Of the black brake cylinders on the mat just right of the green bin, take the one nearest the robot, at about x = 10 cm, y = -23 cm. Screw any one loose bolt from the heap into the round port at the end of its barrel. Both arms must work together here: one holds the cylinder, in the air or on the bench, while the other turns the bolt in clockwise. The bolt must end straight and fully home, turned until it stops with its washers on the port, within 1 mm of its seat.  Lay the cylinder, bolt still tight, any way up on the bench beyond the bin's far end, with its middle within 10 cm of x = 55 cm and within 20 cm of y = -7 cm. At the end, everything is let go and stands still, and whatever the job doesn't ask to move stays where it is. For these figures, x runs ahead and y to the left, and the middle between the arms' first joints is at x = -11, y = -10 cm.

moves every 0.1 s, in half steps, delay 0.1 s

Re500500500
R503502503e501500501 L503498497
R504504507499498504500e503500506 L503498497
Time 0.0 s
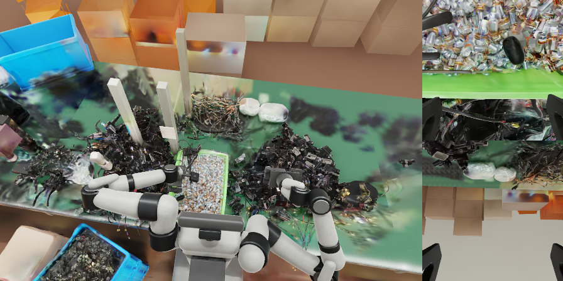C556 R576717365510563577401502511090e605734275 L466787378499600499493499400089e407699331

R504504513e504500510
R506504517497498506500e506500514
R507504518497498506500e507498515
R509504522497498506500e507500518
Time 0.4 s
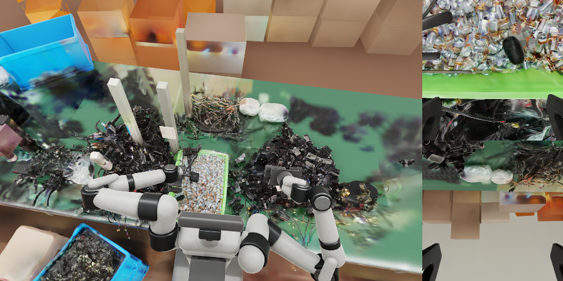C556 R576718368507565576400499510090e606734277 L466787378499600499493499400089e407699331

R507506527497496509500e507500521
R508506530497496509500e509498522
R508508530496496510500e509498525
R505508532496494510500e510498527
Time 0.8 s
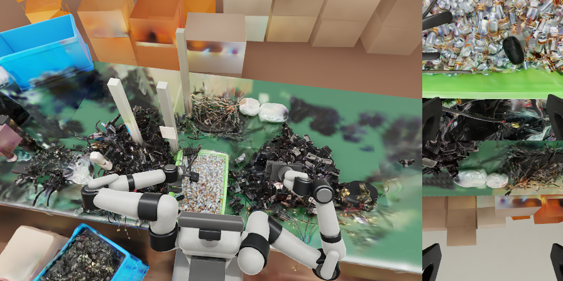C556 R577721373501568574400494507090e607734281 L466787378499600499493499400089e407699331

R505510535496494510500e510496530
R502512535494494509500e509496531
R499514535494492509500e510494532
R495512537494492509500e509492534
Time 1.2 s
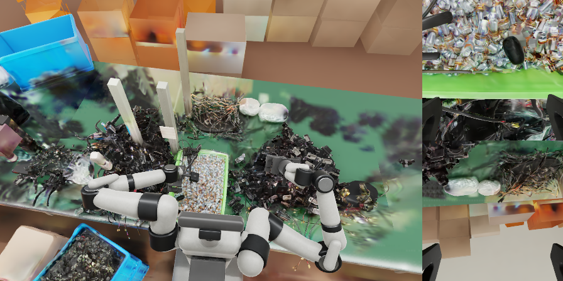C556 R577724381493571570401487503090e609733287 L466787378499600499493499400089e407699331

R492516537492492509500e509492537
R488518536492490509500e509490537
R485518533492490509500e508488535
R481522531490488507500e506486537
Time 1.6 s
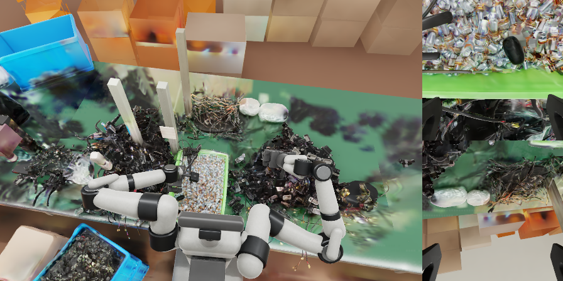C556 R574729388484575564402481498090e611731295 L466787378499600499493499400089e407699331

R476524530490488504500e506484537
R472524526489488503500e503482537
R468526522489486503500e503480537
R468526519489486503500e502480535
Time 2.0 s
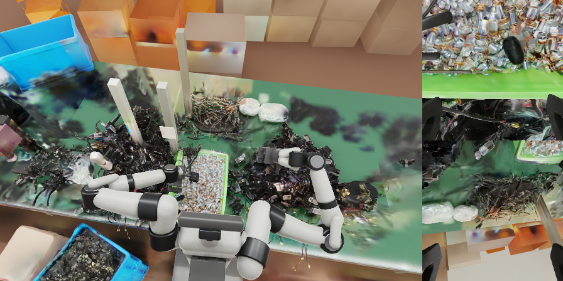C556 R568736393476580555403477492090e612728302 L466787378499600499493499400089e407699331

R465530513487484502500e501478534
R463532506487484499500e500476531
R463532501487484499500e499476530
R462534496486484497500e498474528
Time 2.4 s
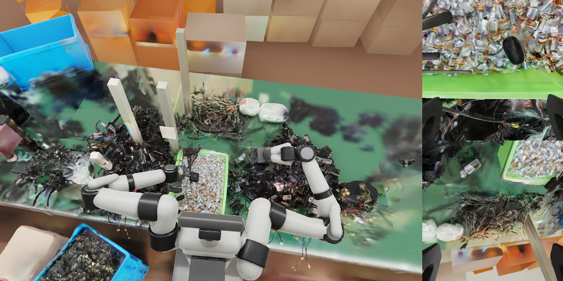C556 R560743395471585543405475484090e612723308 L466787378499600499493499400089e407699331

R464536491486484495500e496474527
R464534485487484496500e496472524
R467536479486484495500e495472520
R473540474486484492500e495472520
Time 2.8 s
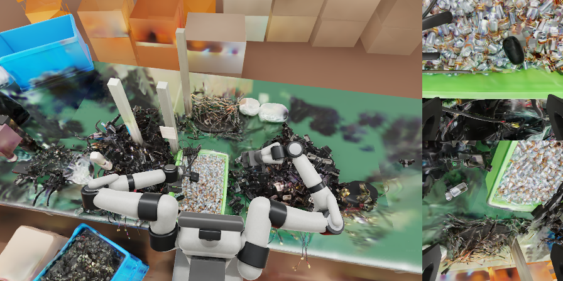C556 R551752392469590530406475476090e612718313 L466787378499600499493499400089e407699331

R475538471487484490500e495470517
R478538465486484492500e493470516
R482538461486484492500e493472513
R487536459487486490500e493472510
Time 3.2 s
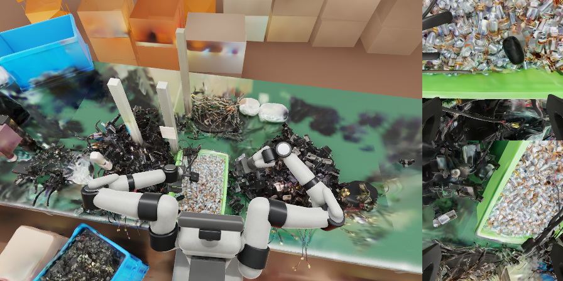C556 R546761384472595516408478468090e611712316 L466787378499600499493499400089e407699331

R491536455487486490500e493474507
R495534456489486489500e493474507
R502534455487488487500e492476506
R502530455489488489500e493476504
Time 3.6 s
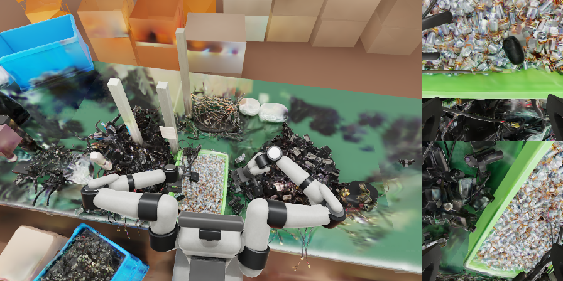C556 R543769374478597504410481461090e609707318 L466787378499600499493499400089e407699331

R506530456489488489500e493478502
R509526456490490490500e493480502
R511524460490490490500e494482500
R512522462491492492500e494482500
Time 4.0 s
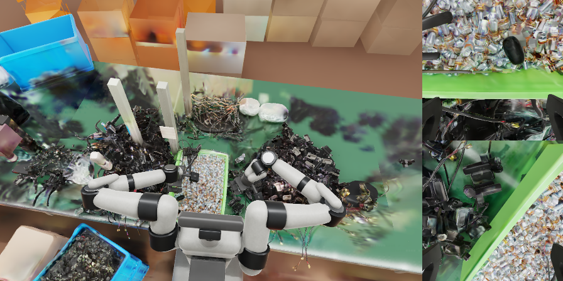C556 R544775364485599495412484456090e608703318 L466787378500600499493499400089e407699331

R514520466491492492500e496484499
R514516469493494493500e496488499
R514514474494494494500e497490497
R511510477494496494500e497492497
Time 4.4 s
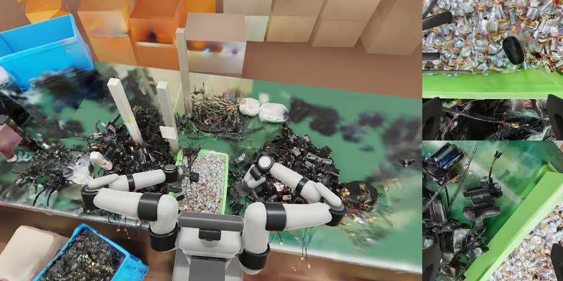C556 R546779358491599489413486452090e607700318 L466787378500600499493499400089e407699331

R508508483496496496500e499494499
R508506489e499496499
R507504496e500498500
R504502496
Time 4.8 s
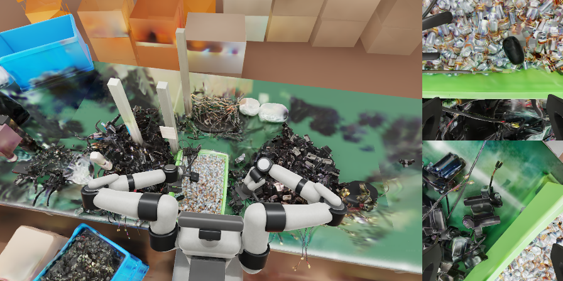C556 R547780355493599488414488451090e606699317 L466787378500600499493499400089e407699331

R504502496
R503504494
R504504496
R503502497
hold
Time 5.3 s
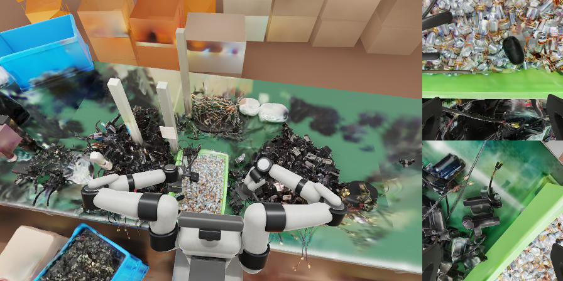C556 R547780355493599487414487451090e606699317 L466787378500600499493499400089e407700331

hold
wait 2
R497512497500486497460 L514502505498504490460
R493524496503470494460 L527504509495508482460
R486530497504462496470 L530504515495510476460
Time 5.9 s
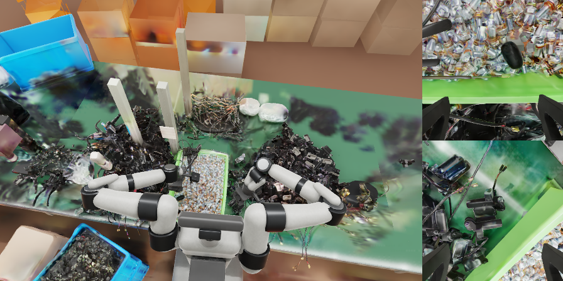C556 R548782355496599487417490445065e606700319 L469787378504600497490498400064e407700331

R484530496504462499491 L526506517495508476476
R480528497504462499500 L526506517494506477492e504494504
R479530493503462497500e485540527 L527506518495508479500e506494508
R479528496504462499500e485542524 L531502519497510477500
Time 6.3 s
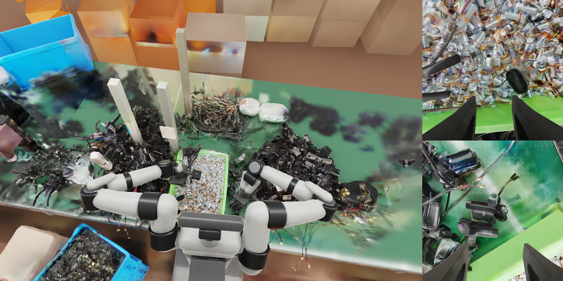C556 R547788354504599490434495425044e605709324 L474789381520598492484495401030e407701331

R480526495504462499500 L538504512495510476500
R480526497506462497500 L536506518495510476500
R480528492503462497500 L536508515495510476500
R482524496504462499500 L537510514494510475500
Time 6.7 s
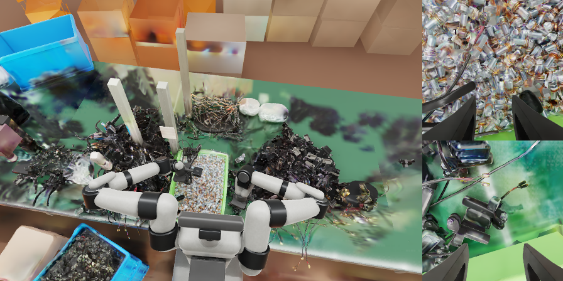C556 R545795353510599494457498410044e601715328 L482789383535593487475496403030e407703333

R483518506508462497500 L536510512493510476500
R479520505507462498500 L534510514493510476500
R486514526513462496500 L538510512494510475500
R482510530514464497500 L536512512494508477500
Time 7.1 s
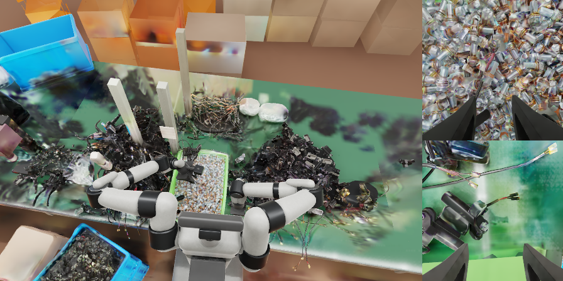C556 R543802349514599497482500402044e594706334 L488791386549585481467498406030e408709336

R480510517508468497500 L530510509494508480500
R485512510506476500500e451462530 L524506510496508485500
R486506509504486501500 L514502505497504492500
R489502509504488501500 L514500505498502493500
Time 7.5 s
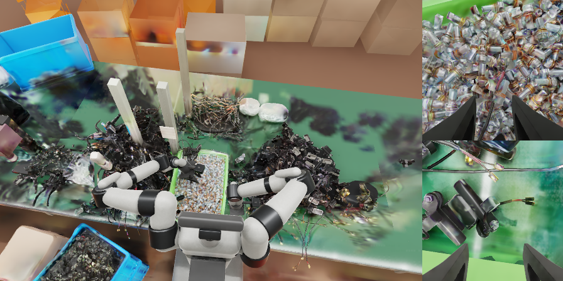C556 R541805351516599504501504400044e584696341 L493794387557578475462498408030e410716338

R489506506503488500500e468478516 L514500508498502490500
R490508504503488500500e462476519 L513500510498504490500
R486506509504488501500 L510502507497504492500
R487506507504488501500 L511500508498502493500
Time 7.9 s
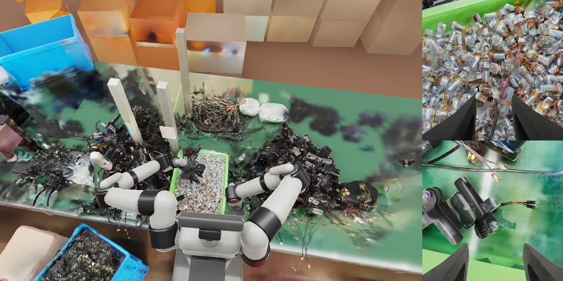C556 R541806351517598506508505400044e579692344 L495794387561575473460499408030e411718339

R492508503503488500500e466482512 L513500507498502493500
R489506503503490503500e459476513 L513500507498502493500
R487500507503494503500 L507500507
R490498507 L504498504
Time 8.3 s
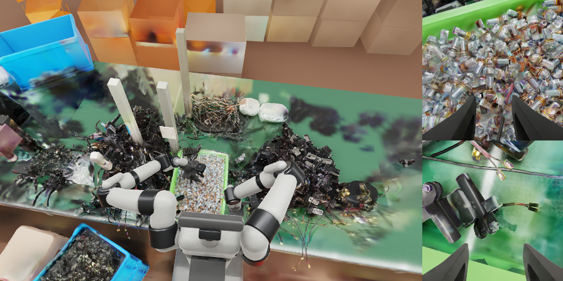C556 R540808351517598508515506401044e574690346 L497795388563572471459500409030e411720340

R493500502 L501496504
R493500502 L501496504
R493500502 L501496504
R496500501 L501496504
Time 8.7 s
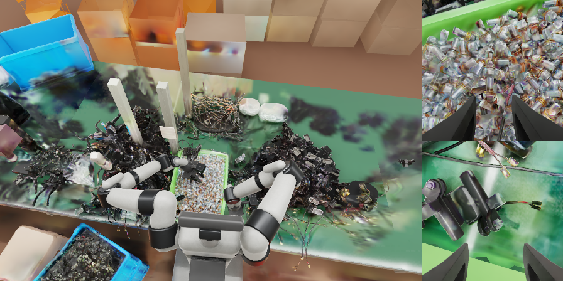C556 R540808352516598509516506401044e573689346 L497795388563572471459500409030e412721340

L501498504
hold
hold
hold
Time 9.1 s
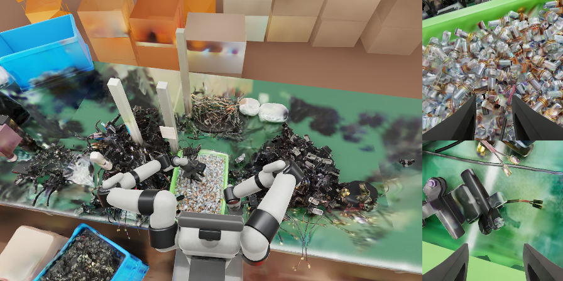C556 R539807352516598509516506401044e573689347 L497795388564572471459500409030e412721340

hold
R500512506492506500500 L513512496
R500524508482514499500 L525526491500502500500
R502530507480514497500e468514522 L532534487
R496528499484510499500e464510520 L527534487500502500500
R499522499490504499500 L521530487
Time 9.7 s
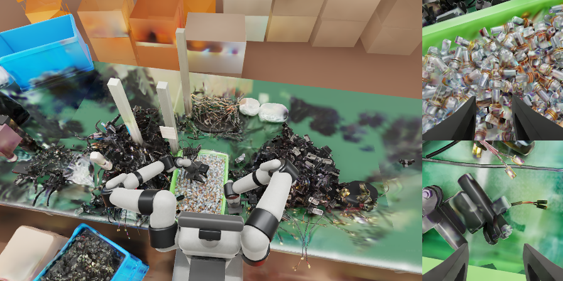C556 R540812354517599498508497400044e570691349 L502797388564571470457501410030e414725342

R501520501 L514528486
R501520493 L512524484
R503518489e486508506 L508524486
R503516494e485504507 L508522486
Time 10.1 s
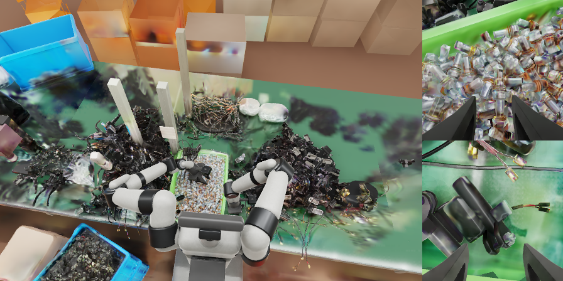C556 R540815354517598495506494400044e567693351 L505800387565570470457502410030e415728342

R500512497 L505520486
R500510503 L505520486
R499510499 L504520487
R500512497 L504520487
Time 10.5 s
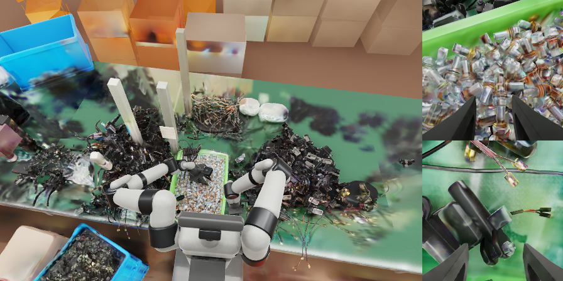C556 R541818354518598495506494400044e565694351 L506802387565570470457502410030e416729343

R499510496 L503518486
R500506497 L501516487
R500504497 L500512489
L498512490
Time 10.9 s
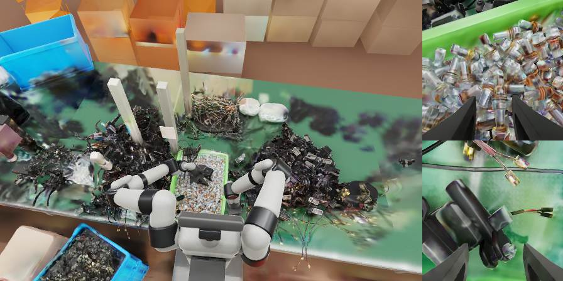C556 R541819354517598495506494400044e565695352 L507803386565570470457502410030e416730343

R500502497 L498512490
R501502496 L500512489
R500502497 L500508494
L500504497
hold
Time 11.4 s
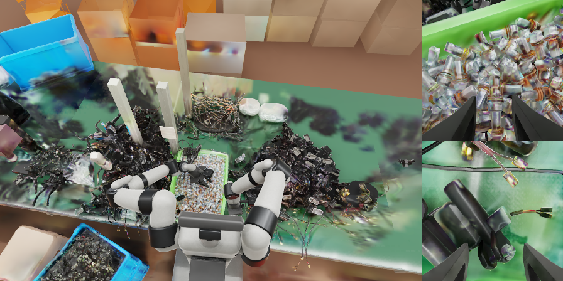C556 R541819354517598495506494400044e565695352 L507804385564571470457501410030e416730343

hold
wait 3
R500500500500500500460 L500500500500500500470
R500500500500500500460 L500500500500500500470
R500500500500500500471 L500500500500500500485
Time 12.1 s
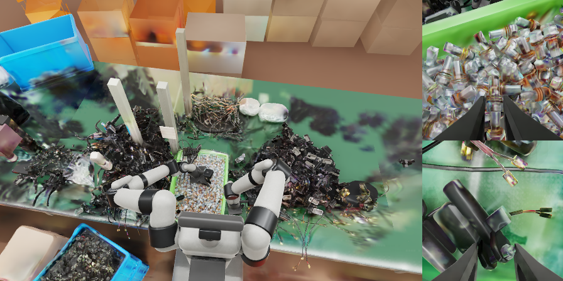C556 R541819354517598495506494400029e565696352 L507804385564571470457501410015e416730343

R500500500499500499473 L500500500500500500487
R500500500499500499473 L500500500500500500487
R500500500500500500473 L500500500500500500487
R501486490 L497480500
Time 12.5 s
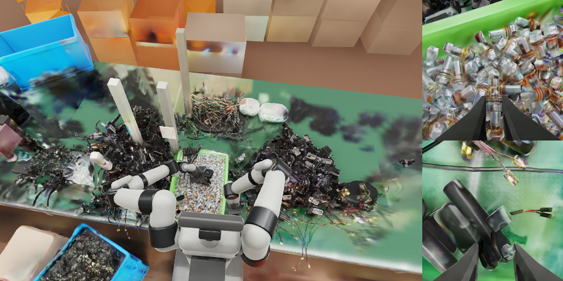C556 R541819354517598494506493400028e565695352 L507804385564571470457501410014e416729343

R503472480 L497460500
R503448489500512500490 L494456500497500500490
R511430508501524499490 L490462504
R510420521503528497490 L489468503496498501490
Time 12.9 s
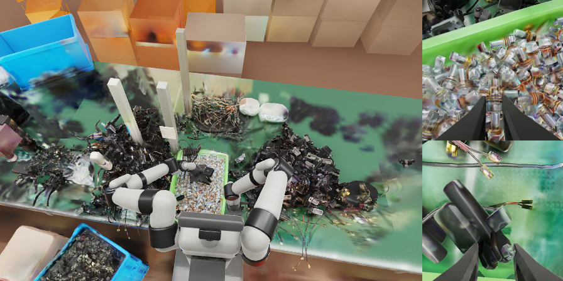C556 R540813351516598493502492400028e567691350 L507799385564571470457500410014e415727342

R507422518500534497490 L489464503493496502490
R506424517499538499490e540464464 L490460504492496500490
R509440522500540497490e539482471 L489462506486496500490
R512456520497542497490 L487468507480494500490
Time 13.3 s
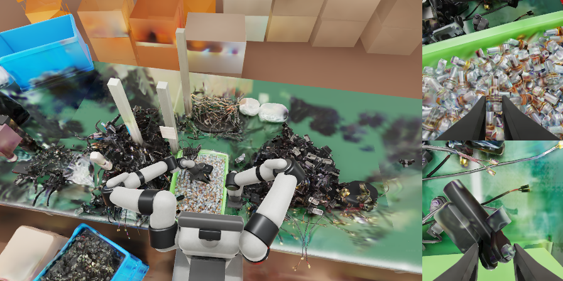C556 R540798355515598490479493403028e572682344 L506794384565569467459494409014e414723342

R512464520496540496490 L487468513480490500490
R512462531499540496490 L486468517482488502490
R509460531499540496490 L485470516480490500490
R510460527499540496490 L483472517479490499490
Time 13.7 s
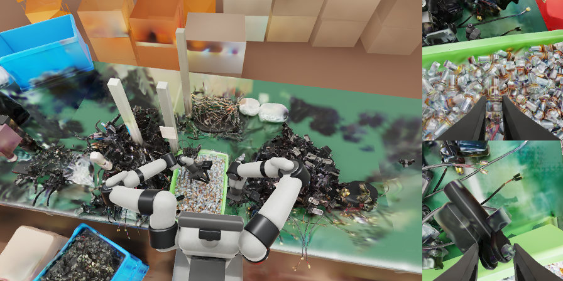C556 R541791359512598482452490413028e575680342 L505789383566563460465479409014e414722343

R509460528499540496490e511490489 L486472517479488499490
R508460530499540496490e508488489 L489470514479488499490
R509462525499540496490 L489468517480490500490
R510464521497540497490 L489470517480490500490
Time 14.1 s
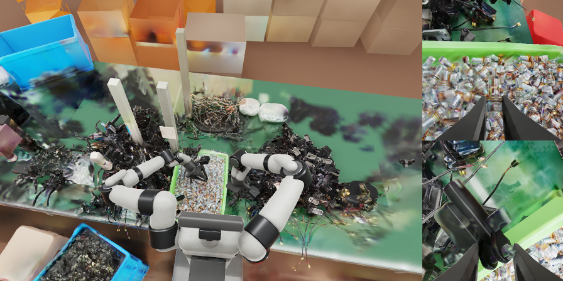C556 R541784364508597477429490430028e576678340 L503786383569556455472464411014e414721343

R507464527496538499490 L490468516479490499490
R506470525493538499490 L493466513477490498490
R502476521490536502490 L493466516479488496490
R496478521490536504490 L495466517480490497490
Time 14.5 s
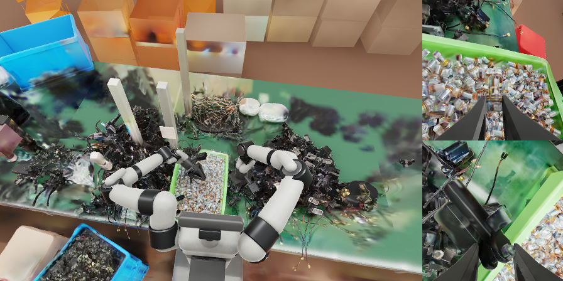C556 R542778369501596471412487454028e574676339 L500783384572549451479448417014e414720344

R498478523489536503490 L493468516479490499490
R500478523490536502490 L495466514480490497490
R495478523492534503490 L495464514479490496490
R496478521490534504490 L493466516479490496490
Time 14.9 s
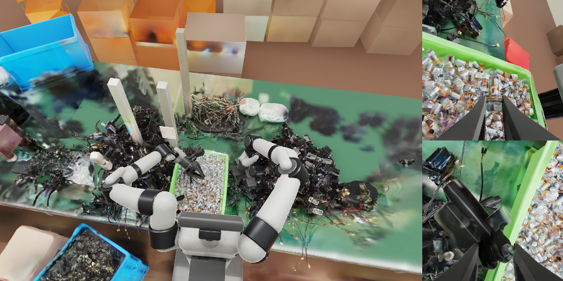C556 R542775374489593466404482481028e571676341 L499780384575541449485435426014e415719344

R496478524489536503490 L493466516480488497490
R496476524489536503490 L495464514480488497490
R492476523490534504490 L493464516479490496490
R492476523490534504490e500504500 L490466519479490496490
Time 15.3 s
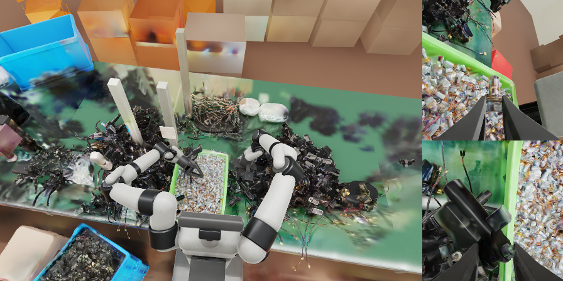C556 R542772379476590463403478510028e568676343 L498776384579533449491423437014e415718345

R495476523490534504490e507506498 L493466516479488496490
R493476524490538507490 L496464513479488496490
R505482521490538504490 L496464516480490497490
R499480521490534504490 L495464517480490497490
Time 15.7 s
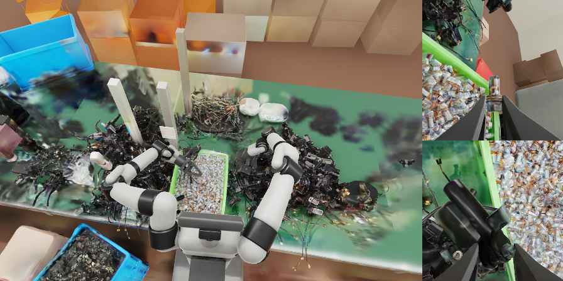C556 R541768383464586464410478537028e568677343 L496773385583524450496413451014e415718345

R485472527492534506490e528500485 L499464518480488495490
R491474530492536506490e541498478 L500466517480488495490
R500478525492540509490 L502470518479488496490
R510490518490540504490 L506470520480488497490
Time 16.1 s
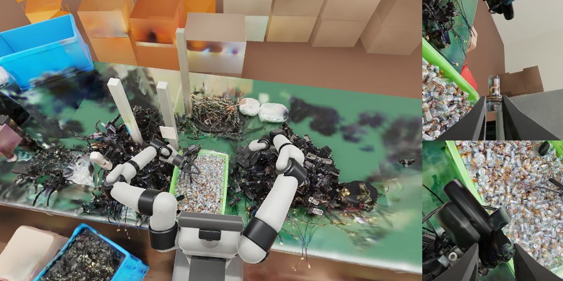C556 R539763389452582469423477559028e572677341 L495770385587516452499406466014e416718346

R496492518494538509490 L510470521482488496490
R492492523499538513490e546500470 L514474522482488496490
R493492527502540513490e553502465 L514476522480488497490
R499494524503540514490 L513476521480488497490
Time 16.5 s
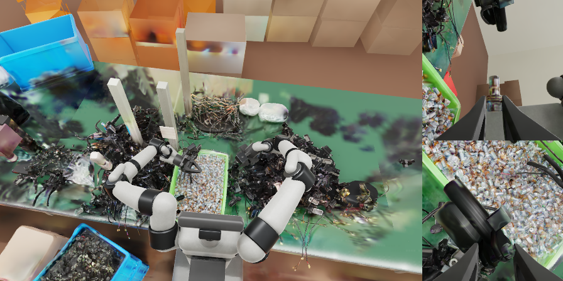C556 R537763393441578480442476578028e577677337 L497767387590508457500402483014e418719348

R503502520500540514490 L513476521480488497490
R495496523500540514490 L514478522480488497490
R492494526502540513490e529502473 L514478522480488497490
R493494524502538513490e532504473 L514476520480488497490
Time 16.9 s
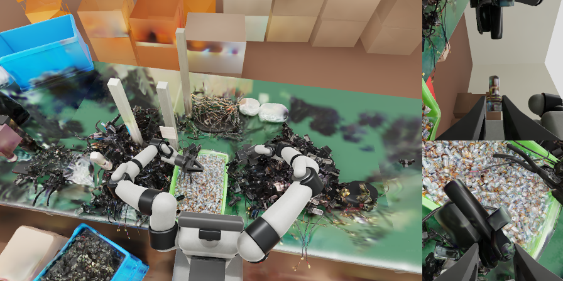C556 R537764398431573497468473591028e582676332 L500765389593502463502400500014e420720349

R496490527503540514490 L513478518480488497490
R498496525500540514490 L514484514479490499490
R493496524500538514490 L516490512479492499490
R495494526502540513490 L517486514480492497490e519480515
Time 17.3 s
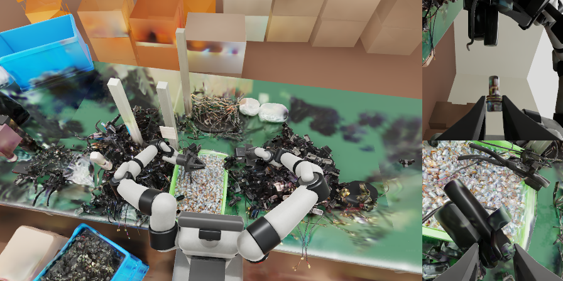C556 R535763403427567517495471595028e587677329 L502763392595496471501401515014e422720351

R495494523502538513490e521508481 L521486515484492499490e521478515
R496496518500532511490e524512484 L523486519490492499490
R500494517502526510490 L519486521496494499490
R503498506501514504490 L513494515
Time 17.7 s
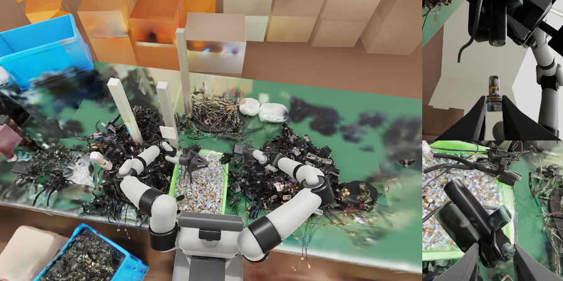C556 R534763407429561534520471594028e589678326 L506762393597493475500404527014e425718354

R500494503 L512494514499496499490
R503494503 L513492513
R503494503 L511494511
R503494503 L510494513499498499490e517486511
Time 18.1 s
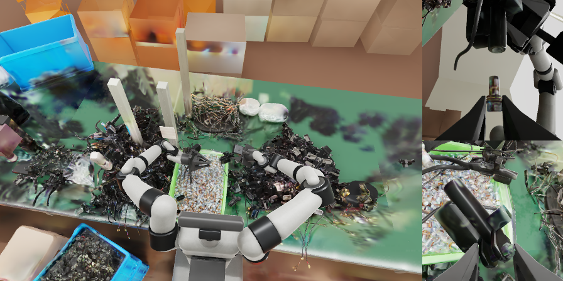C556 R534764407429560537524471593028e590678326 L508762395597493476500404528014e427718355

R501496501 L510494513e517484511
L512488514
L509486514
L504492510
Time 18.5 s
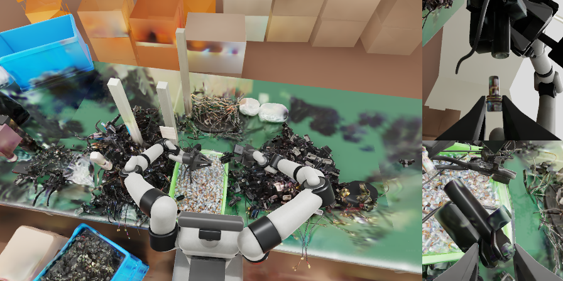C556 R534763407429560537524471593028e590678326 L509762395597493476501405530014e430717357

L502492510
L502492507
L502492507
L502492507
L502492507
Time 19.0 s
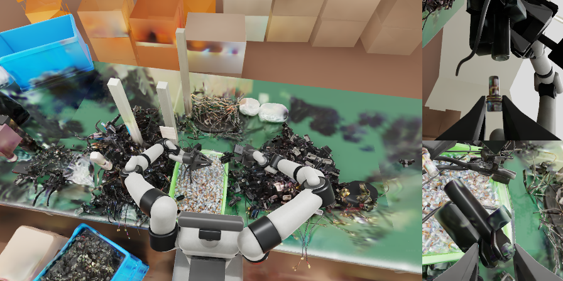C556 R534763407429560538525471592028e590678326 L510762396597493476501404529014e430717357

L500494506
L500496503
L500496503
hold
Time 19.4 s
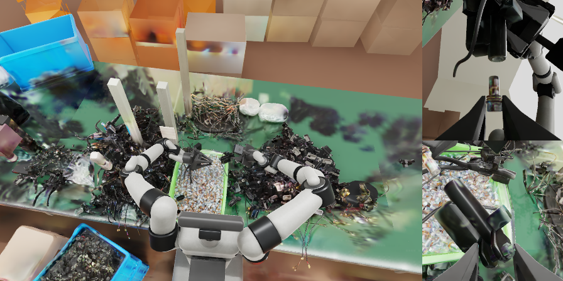C556 R534763407429560538525471592028e590678326 L510762396597492477500404529014e430717357

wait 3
L504500504
L507500507
L509500508
L511498505
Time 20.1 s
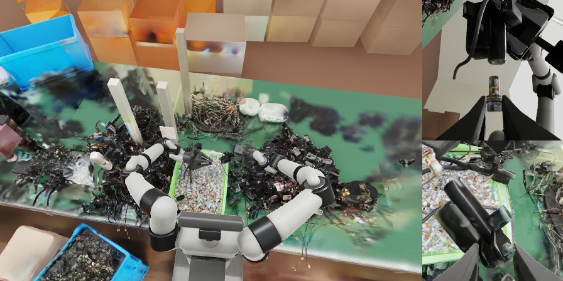C556 R534763407429560538525471592028e590678326 L510762397597493477499404529014e431717357

L510498507
L510496507
L507496507e513490507
L503494506e511488505
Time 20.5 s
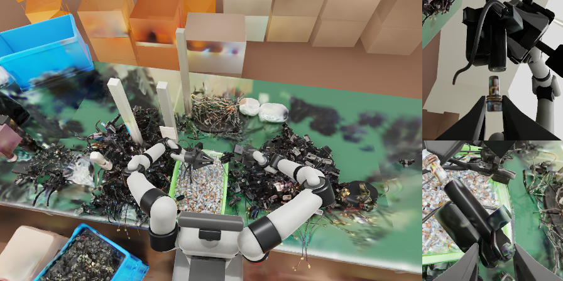C556 R534763407429560538525471592028e590678326 L512762398597492478499404529014e432717358

hold
L501508493
L501512493
L500508494
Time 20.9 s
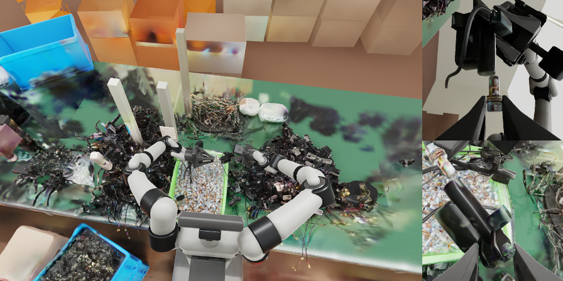C556 R534763407429560538525471592028e590678326 L512760399597491478498404529014e433716359

L501506496
L500504497
hold
hold
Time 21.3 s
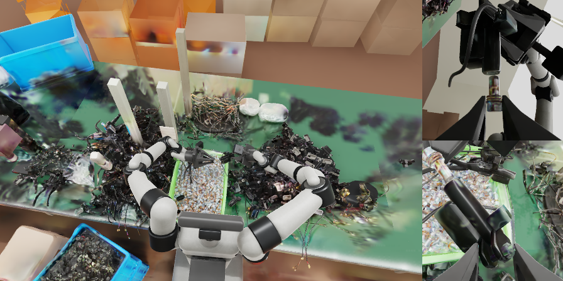C556 R534763407429560538525471592028e590678326 L512761399597492477499404529014e434716359

hold
L501502499
hold
L506504500
L509504503
L507502504
L507500504
L509500506
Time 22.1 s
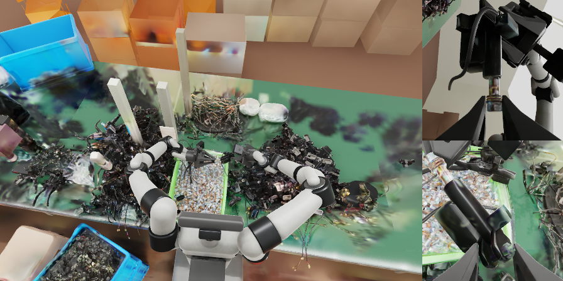C556 R534763407429560538525471592028e590678326 L514761399597492477499404529014e435716359

L510500507
L509500506e514490505
L507498507e514488505
L507500504
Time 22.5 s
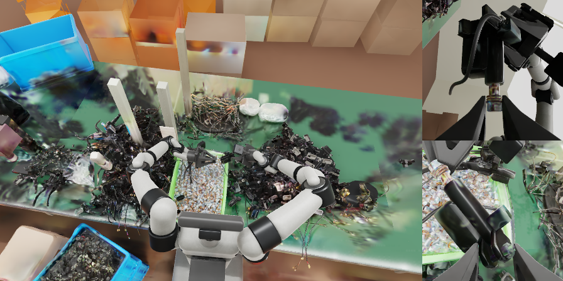C556 R534763407429560538525471592028e590678326 L515762400597492477499405530014e437716360

L509500506
L509500506
L507500507
L507498507
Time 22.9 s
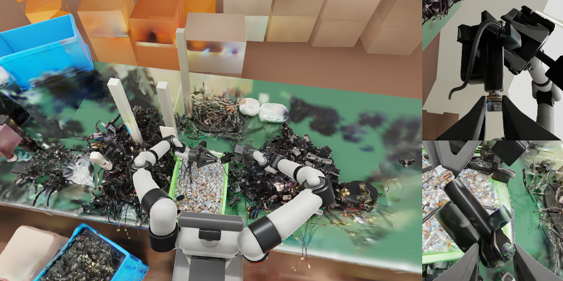C556 R535763407430560538525471592028e590678326 L517762400597492477499404530014e438716361

R496498499 L500500500
R494498500 L500500500
R494498500
R497498500
L500498506514502508490
L502496507527504515490
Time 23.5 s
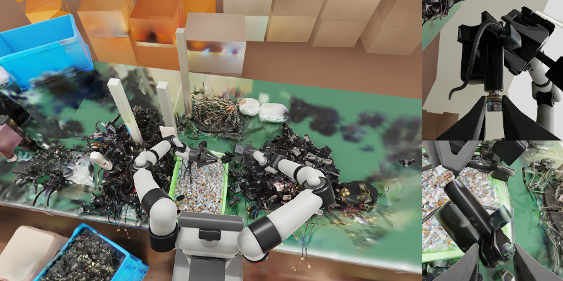C556 R535764407430560538525471592028e590678325 L517763401597493477499404529014e439715361

R497498500 L501498504534504519490
R494498500 L500498503534504519490
R494498500 L500500503533504521490
R496500499 L501498504533506521490
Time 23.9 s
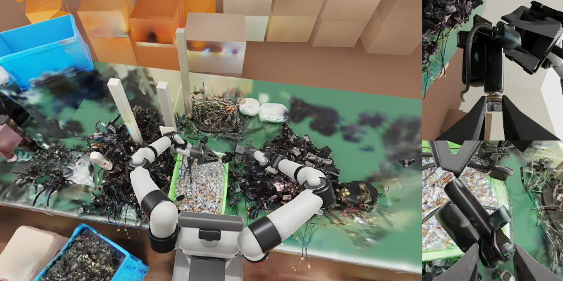C556 R536763408430560539526471592028e590678325 L518762401596510474512401506014e437708360

R496498499 L500498503531504519490
R496500499 L500498503534504519490
R496500499 L499498501534504519490
R496500499 L499496501533504518490
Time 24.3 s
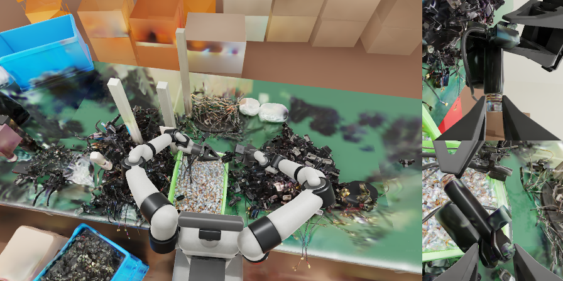C556 R536763408430560539526470592028e590678325 L518762402592529475525405483014e435700358

R496500499 L499496501533506518490
L499498501534506519490
L500496500534504519490
L500496500534504519490
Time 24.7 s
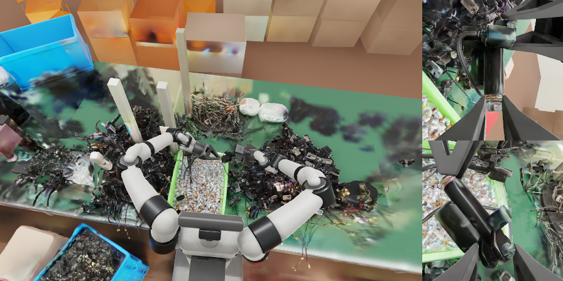C556 R536763408430560539526470592028e590678325 L518762402587546480536415461014e433693355

L500496500533504518490
L500496500533504518490
L501496501533504518490
L503496500533506518490
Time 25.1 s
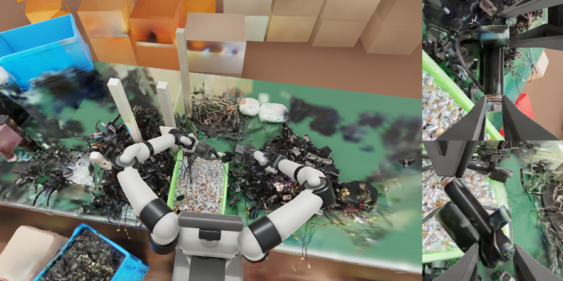C556 R535763408430560539526470592028e590678325 L518761401579561490545432442014e432687352

L503494500533506518490
L503494500534504519490
L503494500534504519490e494486489
L503494500534506516490e496490490
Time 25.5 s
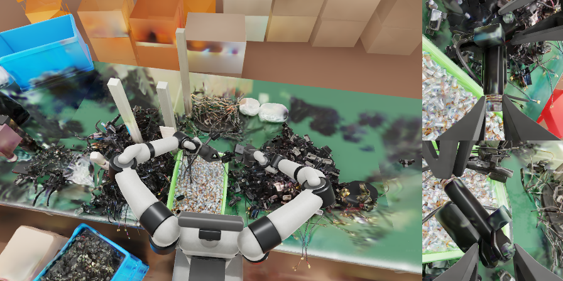C556 R535763408430560539526470592028e590678325 L518761401569572503551455427014e431683349

L503494500533506515490
L506494500534504516490
L506494500534504516490
L506494500533506518490
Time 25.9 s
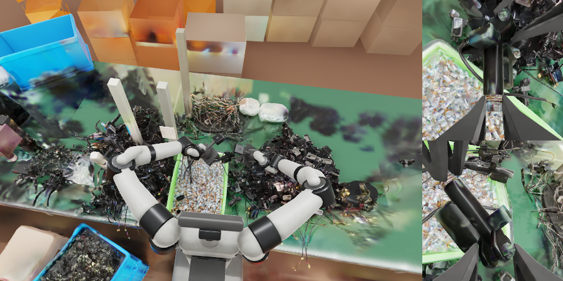C556 R535763408430560538525471592028e590678325 L518761401560578518552479417014e431680347

L507494498533506518490
R503502500 L508494500536506518490
R503502500 L508494500536506518490
R504502499 L500500500500500500490
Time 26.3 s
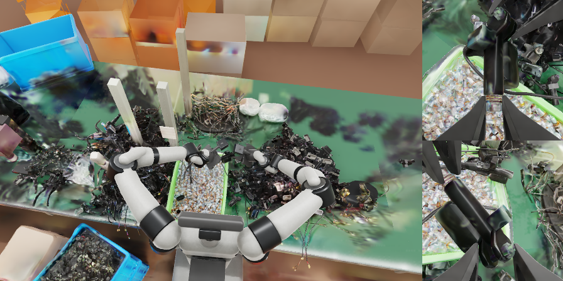C556 R535763408430559539526470592028e590678325 L518761401550580534550506414013e433678347

R504504499 L500500500500500500490
hold
R504500501 L501496504507500504490
R504502501
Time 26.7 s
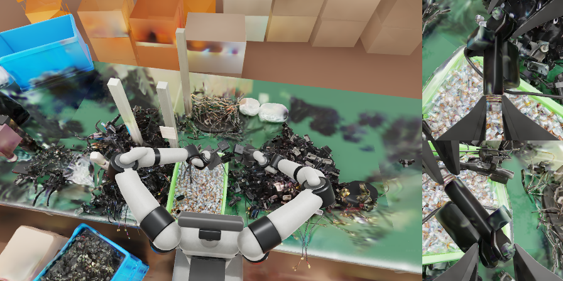C556 R535763408429560538525471592028e590678326 L518761400549580536550509414013e434677347

R506502500 L504498499
R504502501 L504498499500502500518
R504502501 L504498499500502500518
R506502500 L504498499501500499515
R507502501
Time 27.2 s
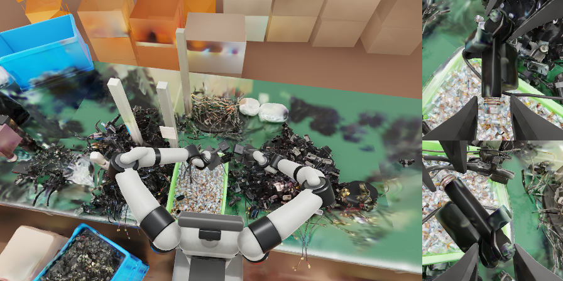C556 R534763408429560538525471592028e590678326 L518761400549580536549509413028e434677347

R506502500
R506502500
R504502501
R504502501 L481480488
R504502501 L464462477
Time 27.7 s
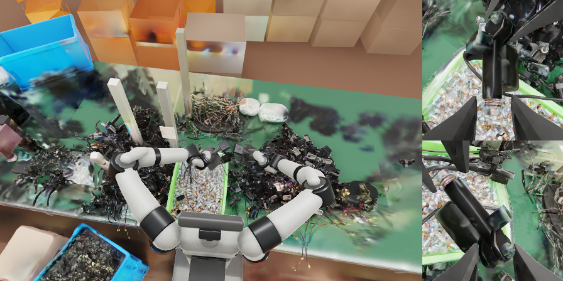C556 R534763408429560538525471592028e590678326 L518760400549579537549510414029e433676346

R507514527493512493490 L452454475
R515528554487524487490 L450458474
R506520545490518490490 L467476479
R504520545491516492490 L467474479e488472452
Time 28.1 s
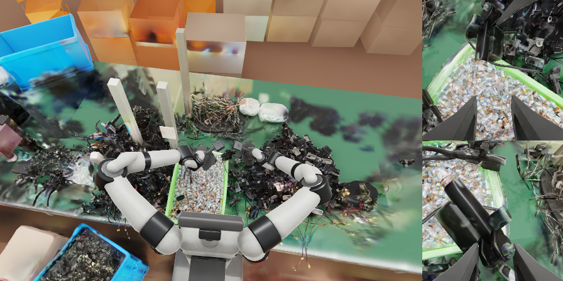C556 R536766413436565541532474591028e588679329 L511751396549578538550511414029e428671336

R515532556486524486490 L461470471e483470439
R511522547490520490490 L470470482
R502522544490518490490 L486486495
R512530556486526486490 L496504493
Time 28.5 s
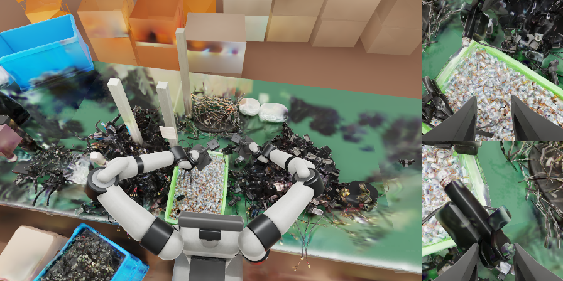C556 R539770422447573543542478588028e584680335 L506745393549578539550512414029e425666327

R506522545491518489490e482520530 L497506492
R501526540491516492490e481526531 L496506493
R513540549487524487490 L496506493
R510534538489520489490 L496506493
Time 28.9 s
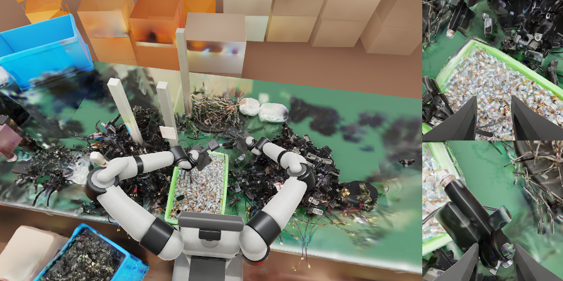C556 R541775432459580545553481582028e579684341 L506745393549578539550512414029e425666327

R498536534491514492490 L497506494
R505548541489520489490 L499504496
R508548538490520490490 L500502497e508492497
R500558525489516492490 Le508490497
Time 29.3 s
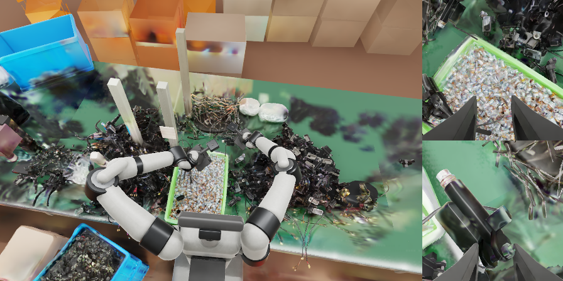C556 R544782441472585544563482576028e572691349 L505746392549579537550510414029e425666327

R500564528489518492490 L503496503
R502566530489518492490 L504496507
R496572521489514492490 L504496504
R493574516490510493490 L503496503
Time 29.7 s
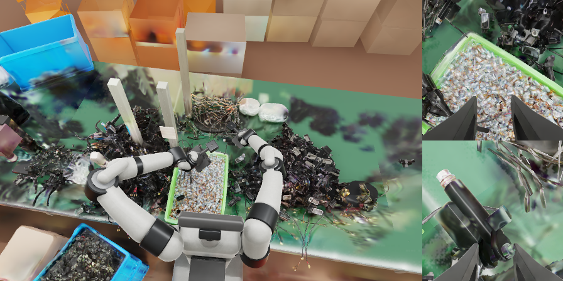C556 R546794448483589541571482568028e562701356 L505746391549579537550510414029e426665326

R490572510491508494490
R490548502494506497490
R489540497
R496536501497502500490
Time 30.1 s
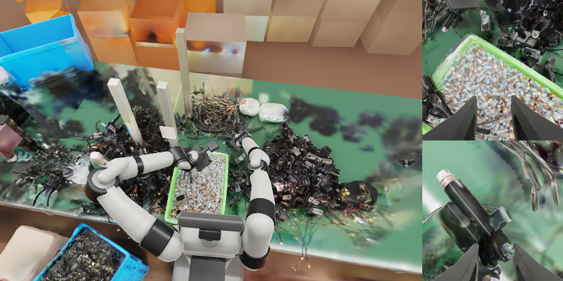C556 R546806450488591538574483565028e550712359 L506746392549579537550510414029e426665326

R497536500496502499490
R490530499
R480528497e500512508 Le508492497
R486524497499500501490e534510508 Le510490496
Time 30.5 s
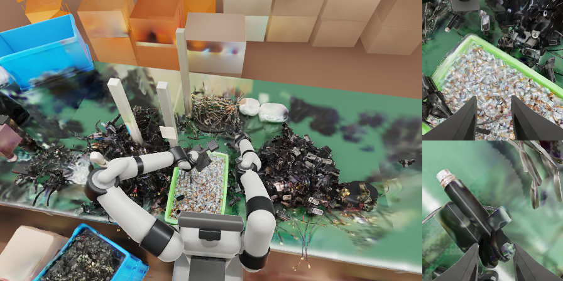C556 R547811451489592538575483564028e542717360 L506746392549579537550510414029e426665326

R501518499
R525518494496506496490
R523516494496504496490
R506516494
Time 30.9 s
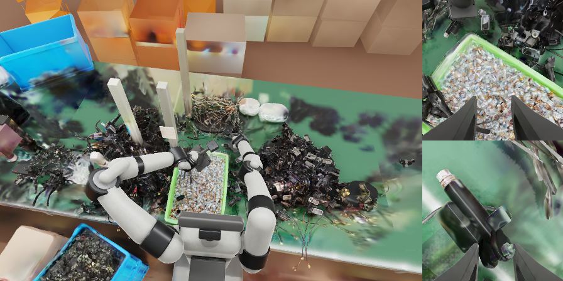C556 R545814452489592538575483564028e546719361 L506746392549579537550510414029e427664326

R501516496
R500512497
R507510496
R510506493
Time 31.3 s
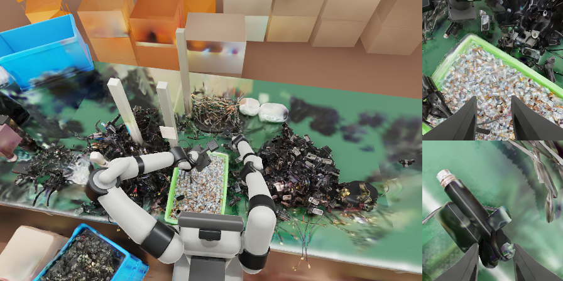C556 R544815452489592538575483564028e548720362 L506746392549579537550510414029e427664326

R506504494
R503502497
R504500499
R506504494
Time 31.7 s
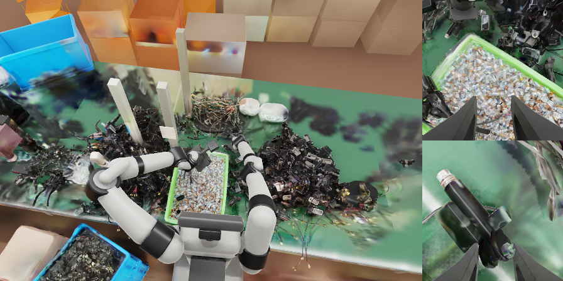C556 R544816452489592537575483564028e549721361 L506746392549579537550510414029e427664326

hold
hold
hold
R501504501
R501508501
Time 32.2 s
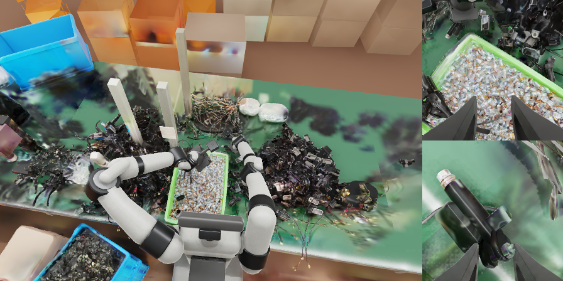C556 R545816451489592537575483564028e549721361 L506746392549579537550510414029e427664326

R501514499
R496514496
R497516494
R499514499
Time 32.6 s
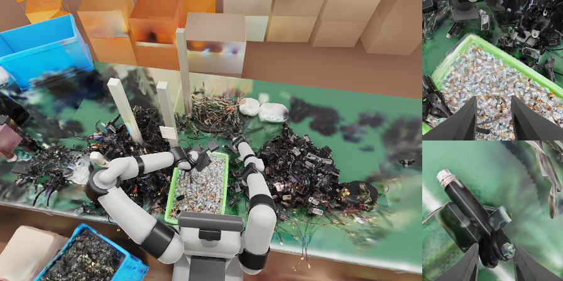C556 R545818451489592537575483564028e550723361 L506746392549579537550510414029e427664326

R497516500
R497512497
R497514497
R497516497
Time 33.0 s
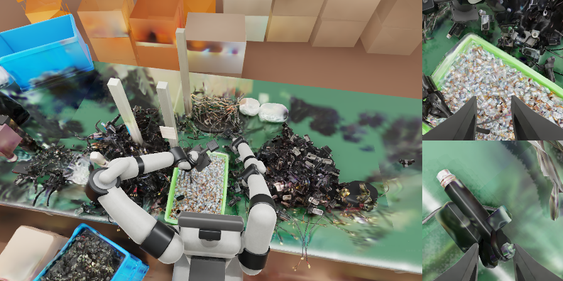C556 R545819452490592538575483563028e551725361 L506746392549579537550510414029e427664326

R497522494
R498522490
R500500500500500500490
R500500500
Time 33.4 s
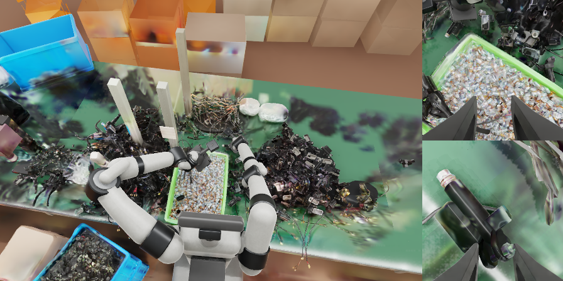C556 R545819454489592539575482563028e552727361 L506746392549579537550510414029e427664326

R501504499
R503506497
R503504497
R503504497500500500523
R503504497500500500523
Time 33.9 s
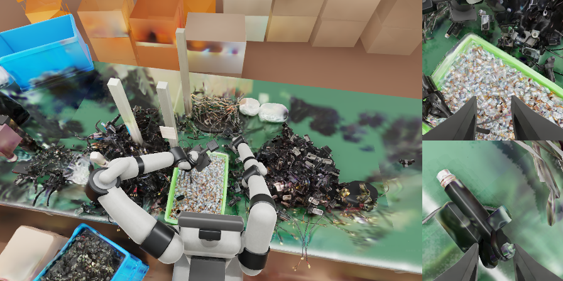C556 R545819454489592539575482564029e552727361 L506746392549579537550510414029e427664326

R503506497499500499520
R501504499
R499504499
R494504497
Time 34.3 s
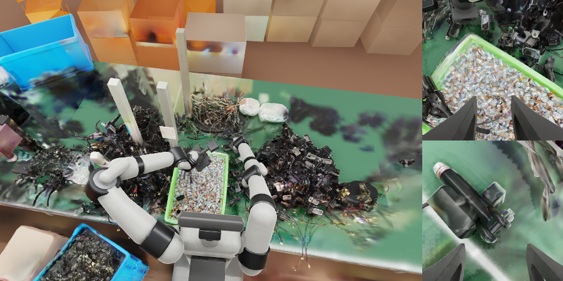C556 R547819454491592539575481563049e552727361 L506746392549579537550510414029e427664326

R494500500
R499480496
R503464489
R517430500506502497500
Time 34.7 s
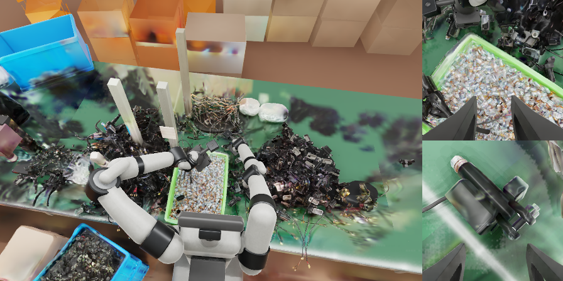C556 R544820449488593535575485565049e552725361 L506746392549579537550510414029e427664326

R514404511508502497500
R510400513507500498500
R521408512
R524446510
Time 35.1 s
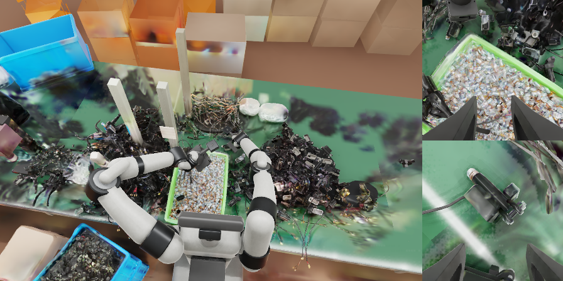C556 R543805449487592536575485565049e556714359 L506746392549579537550510414029e427664326

R517480505
R504498501
hold
hold
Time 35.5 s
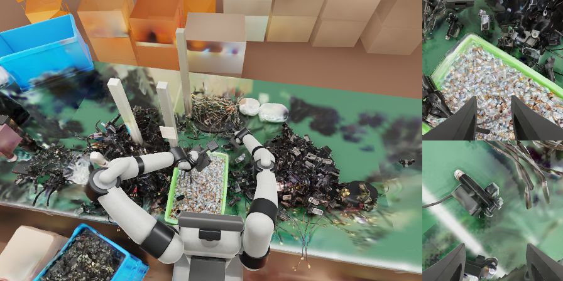C556 R546800450489592538575482564049e559710359 L506746392549579537550510414029e427664326

hold
hold
hold
hold
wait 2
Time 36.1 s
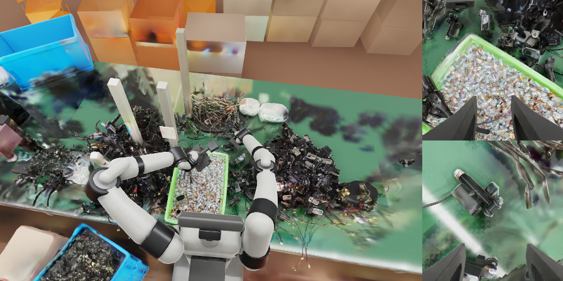C556 R546800450490592538575482564049e559710359 L506746392549579537550510414029e427664326

hold
hold
hold
hold
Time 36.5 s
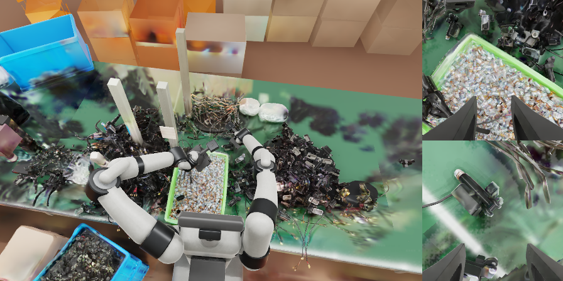C556 R546800450490592538575482564049e559710359 L506746392549579537550510414029e427664326

done
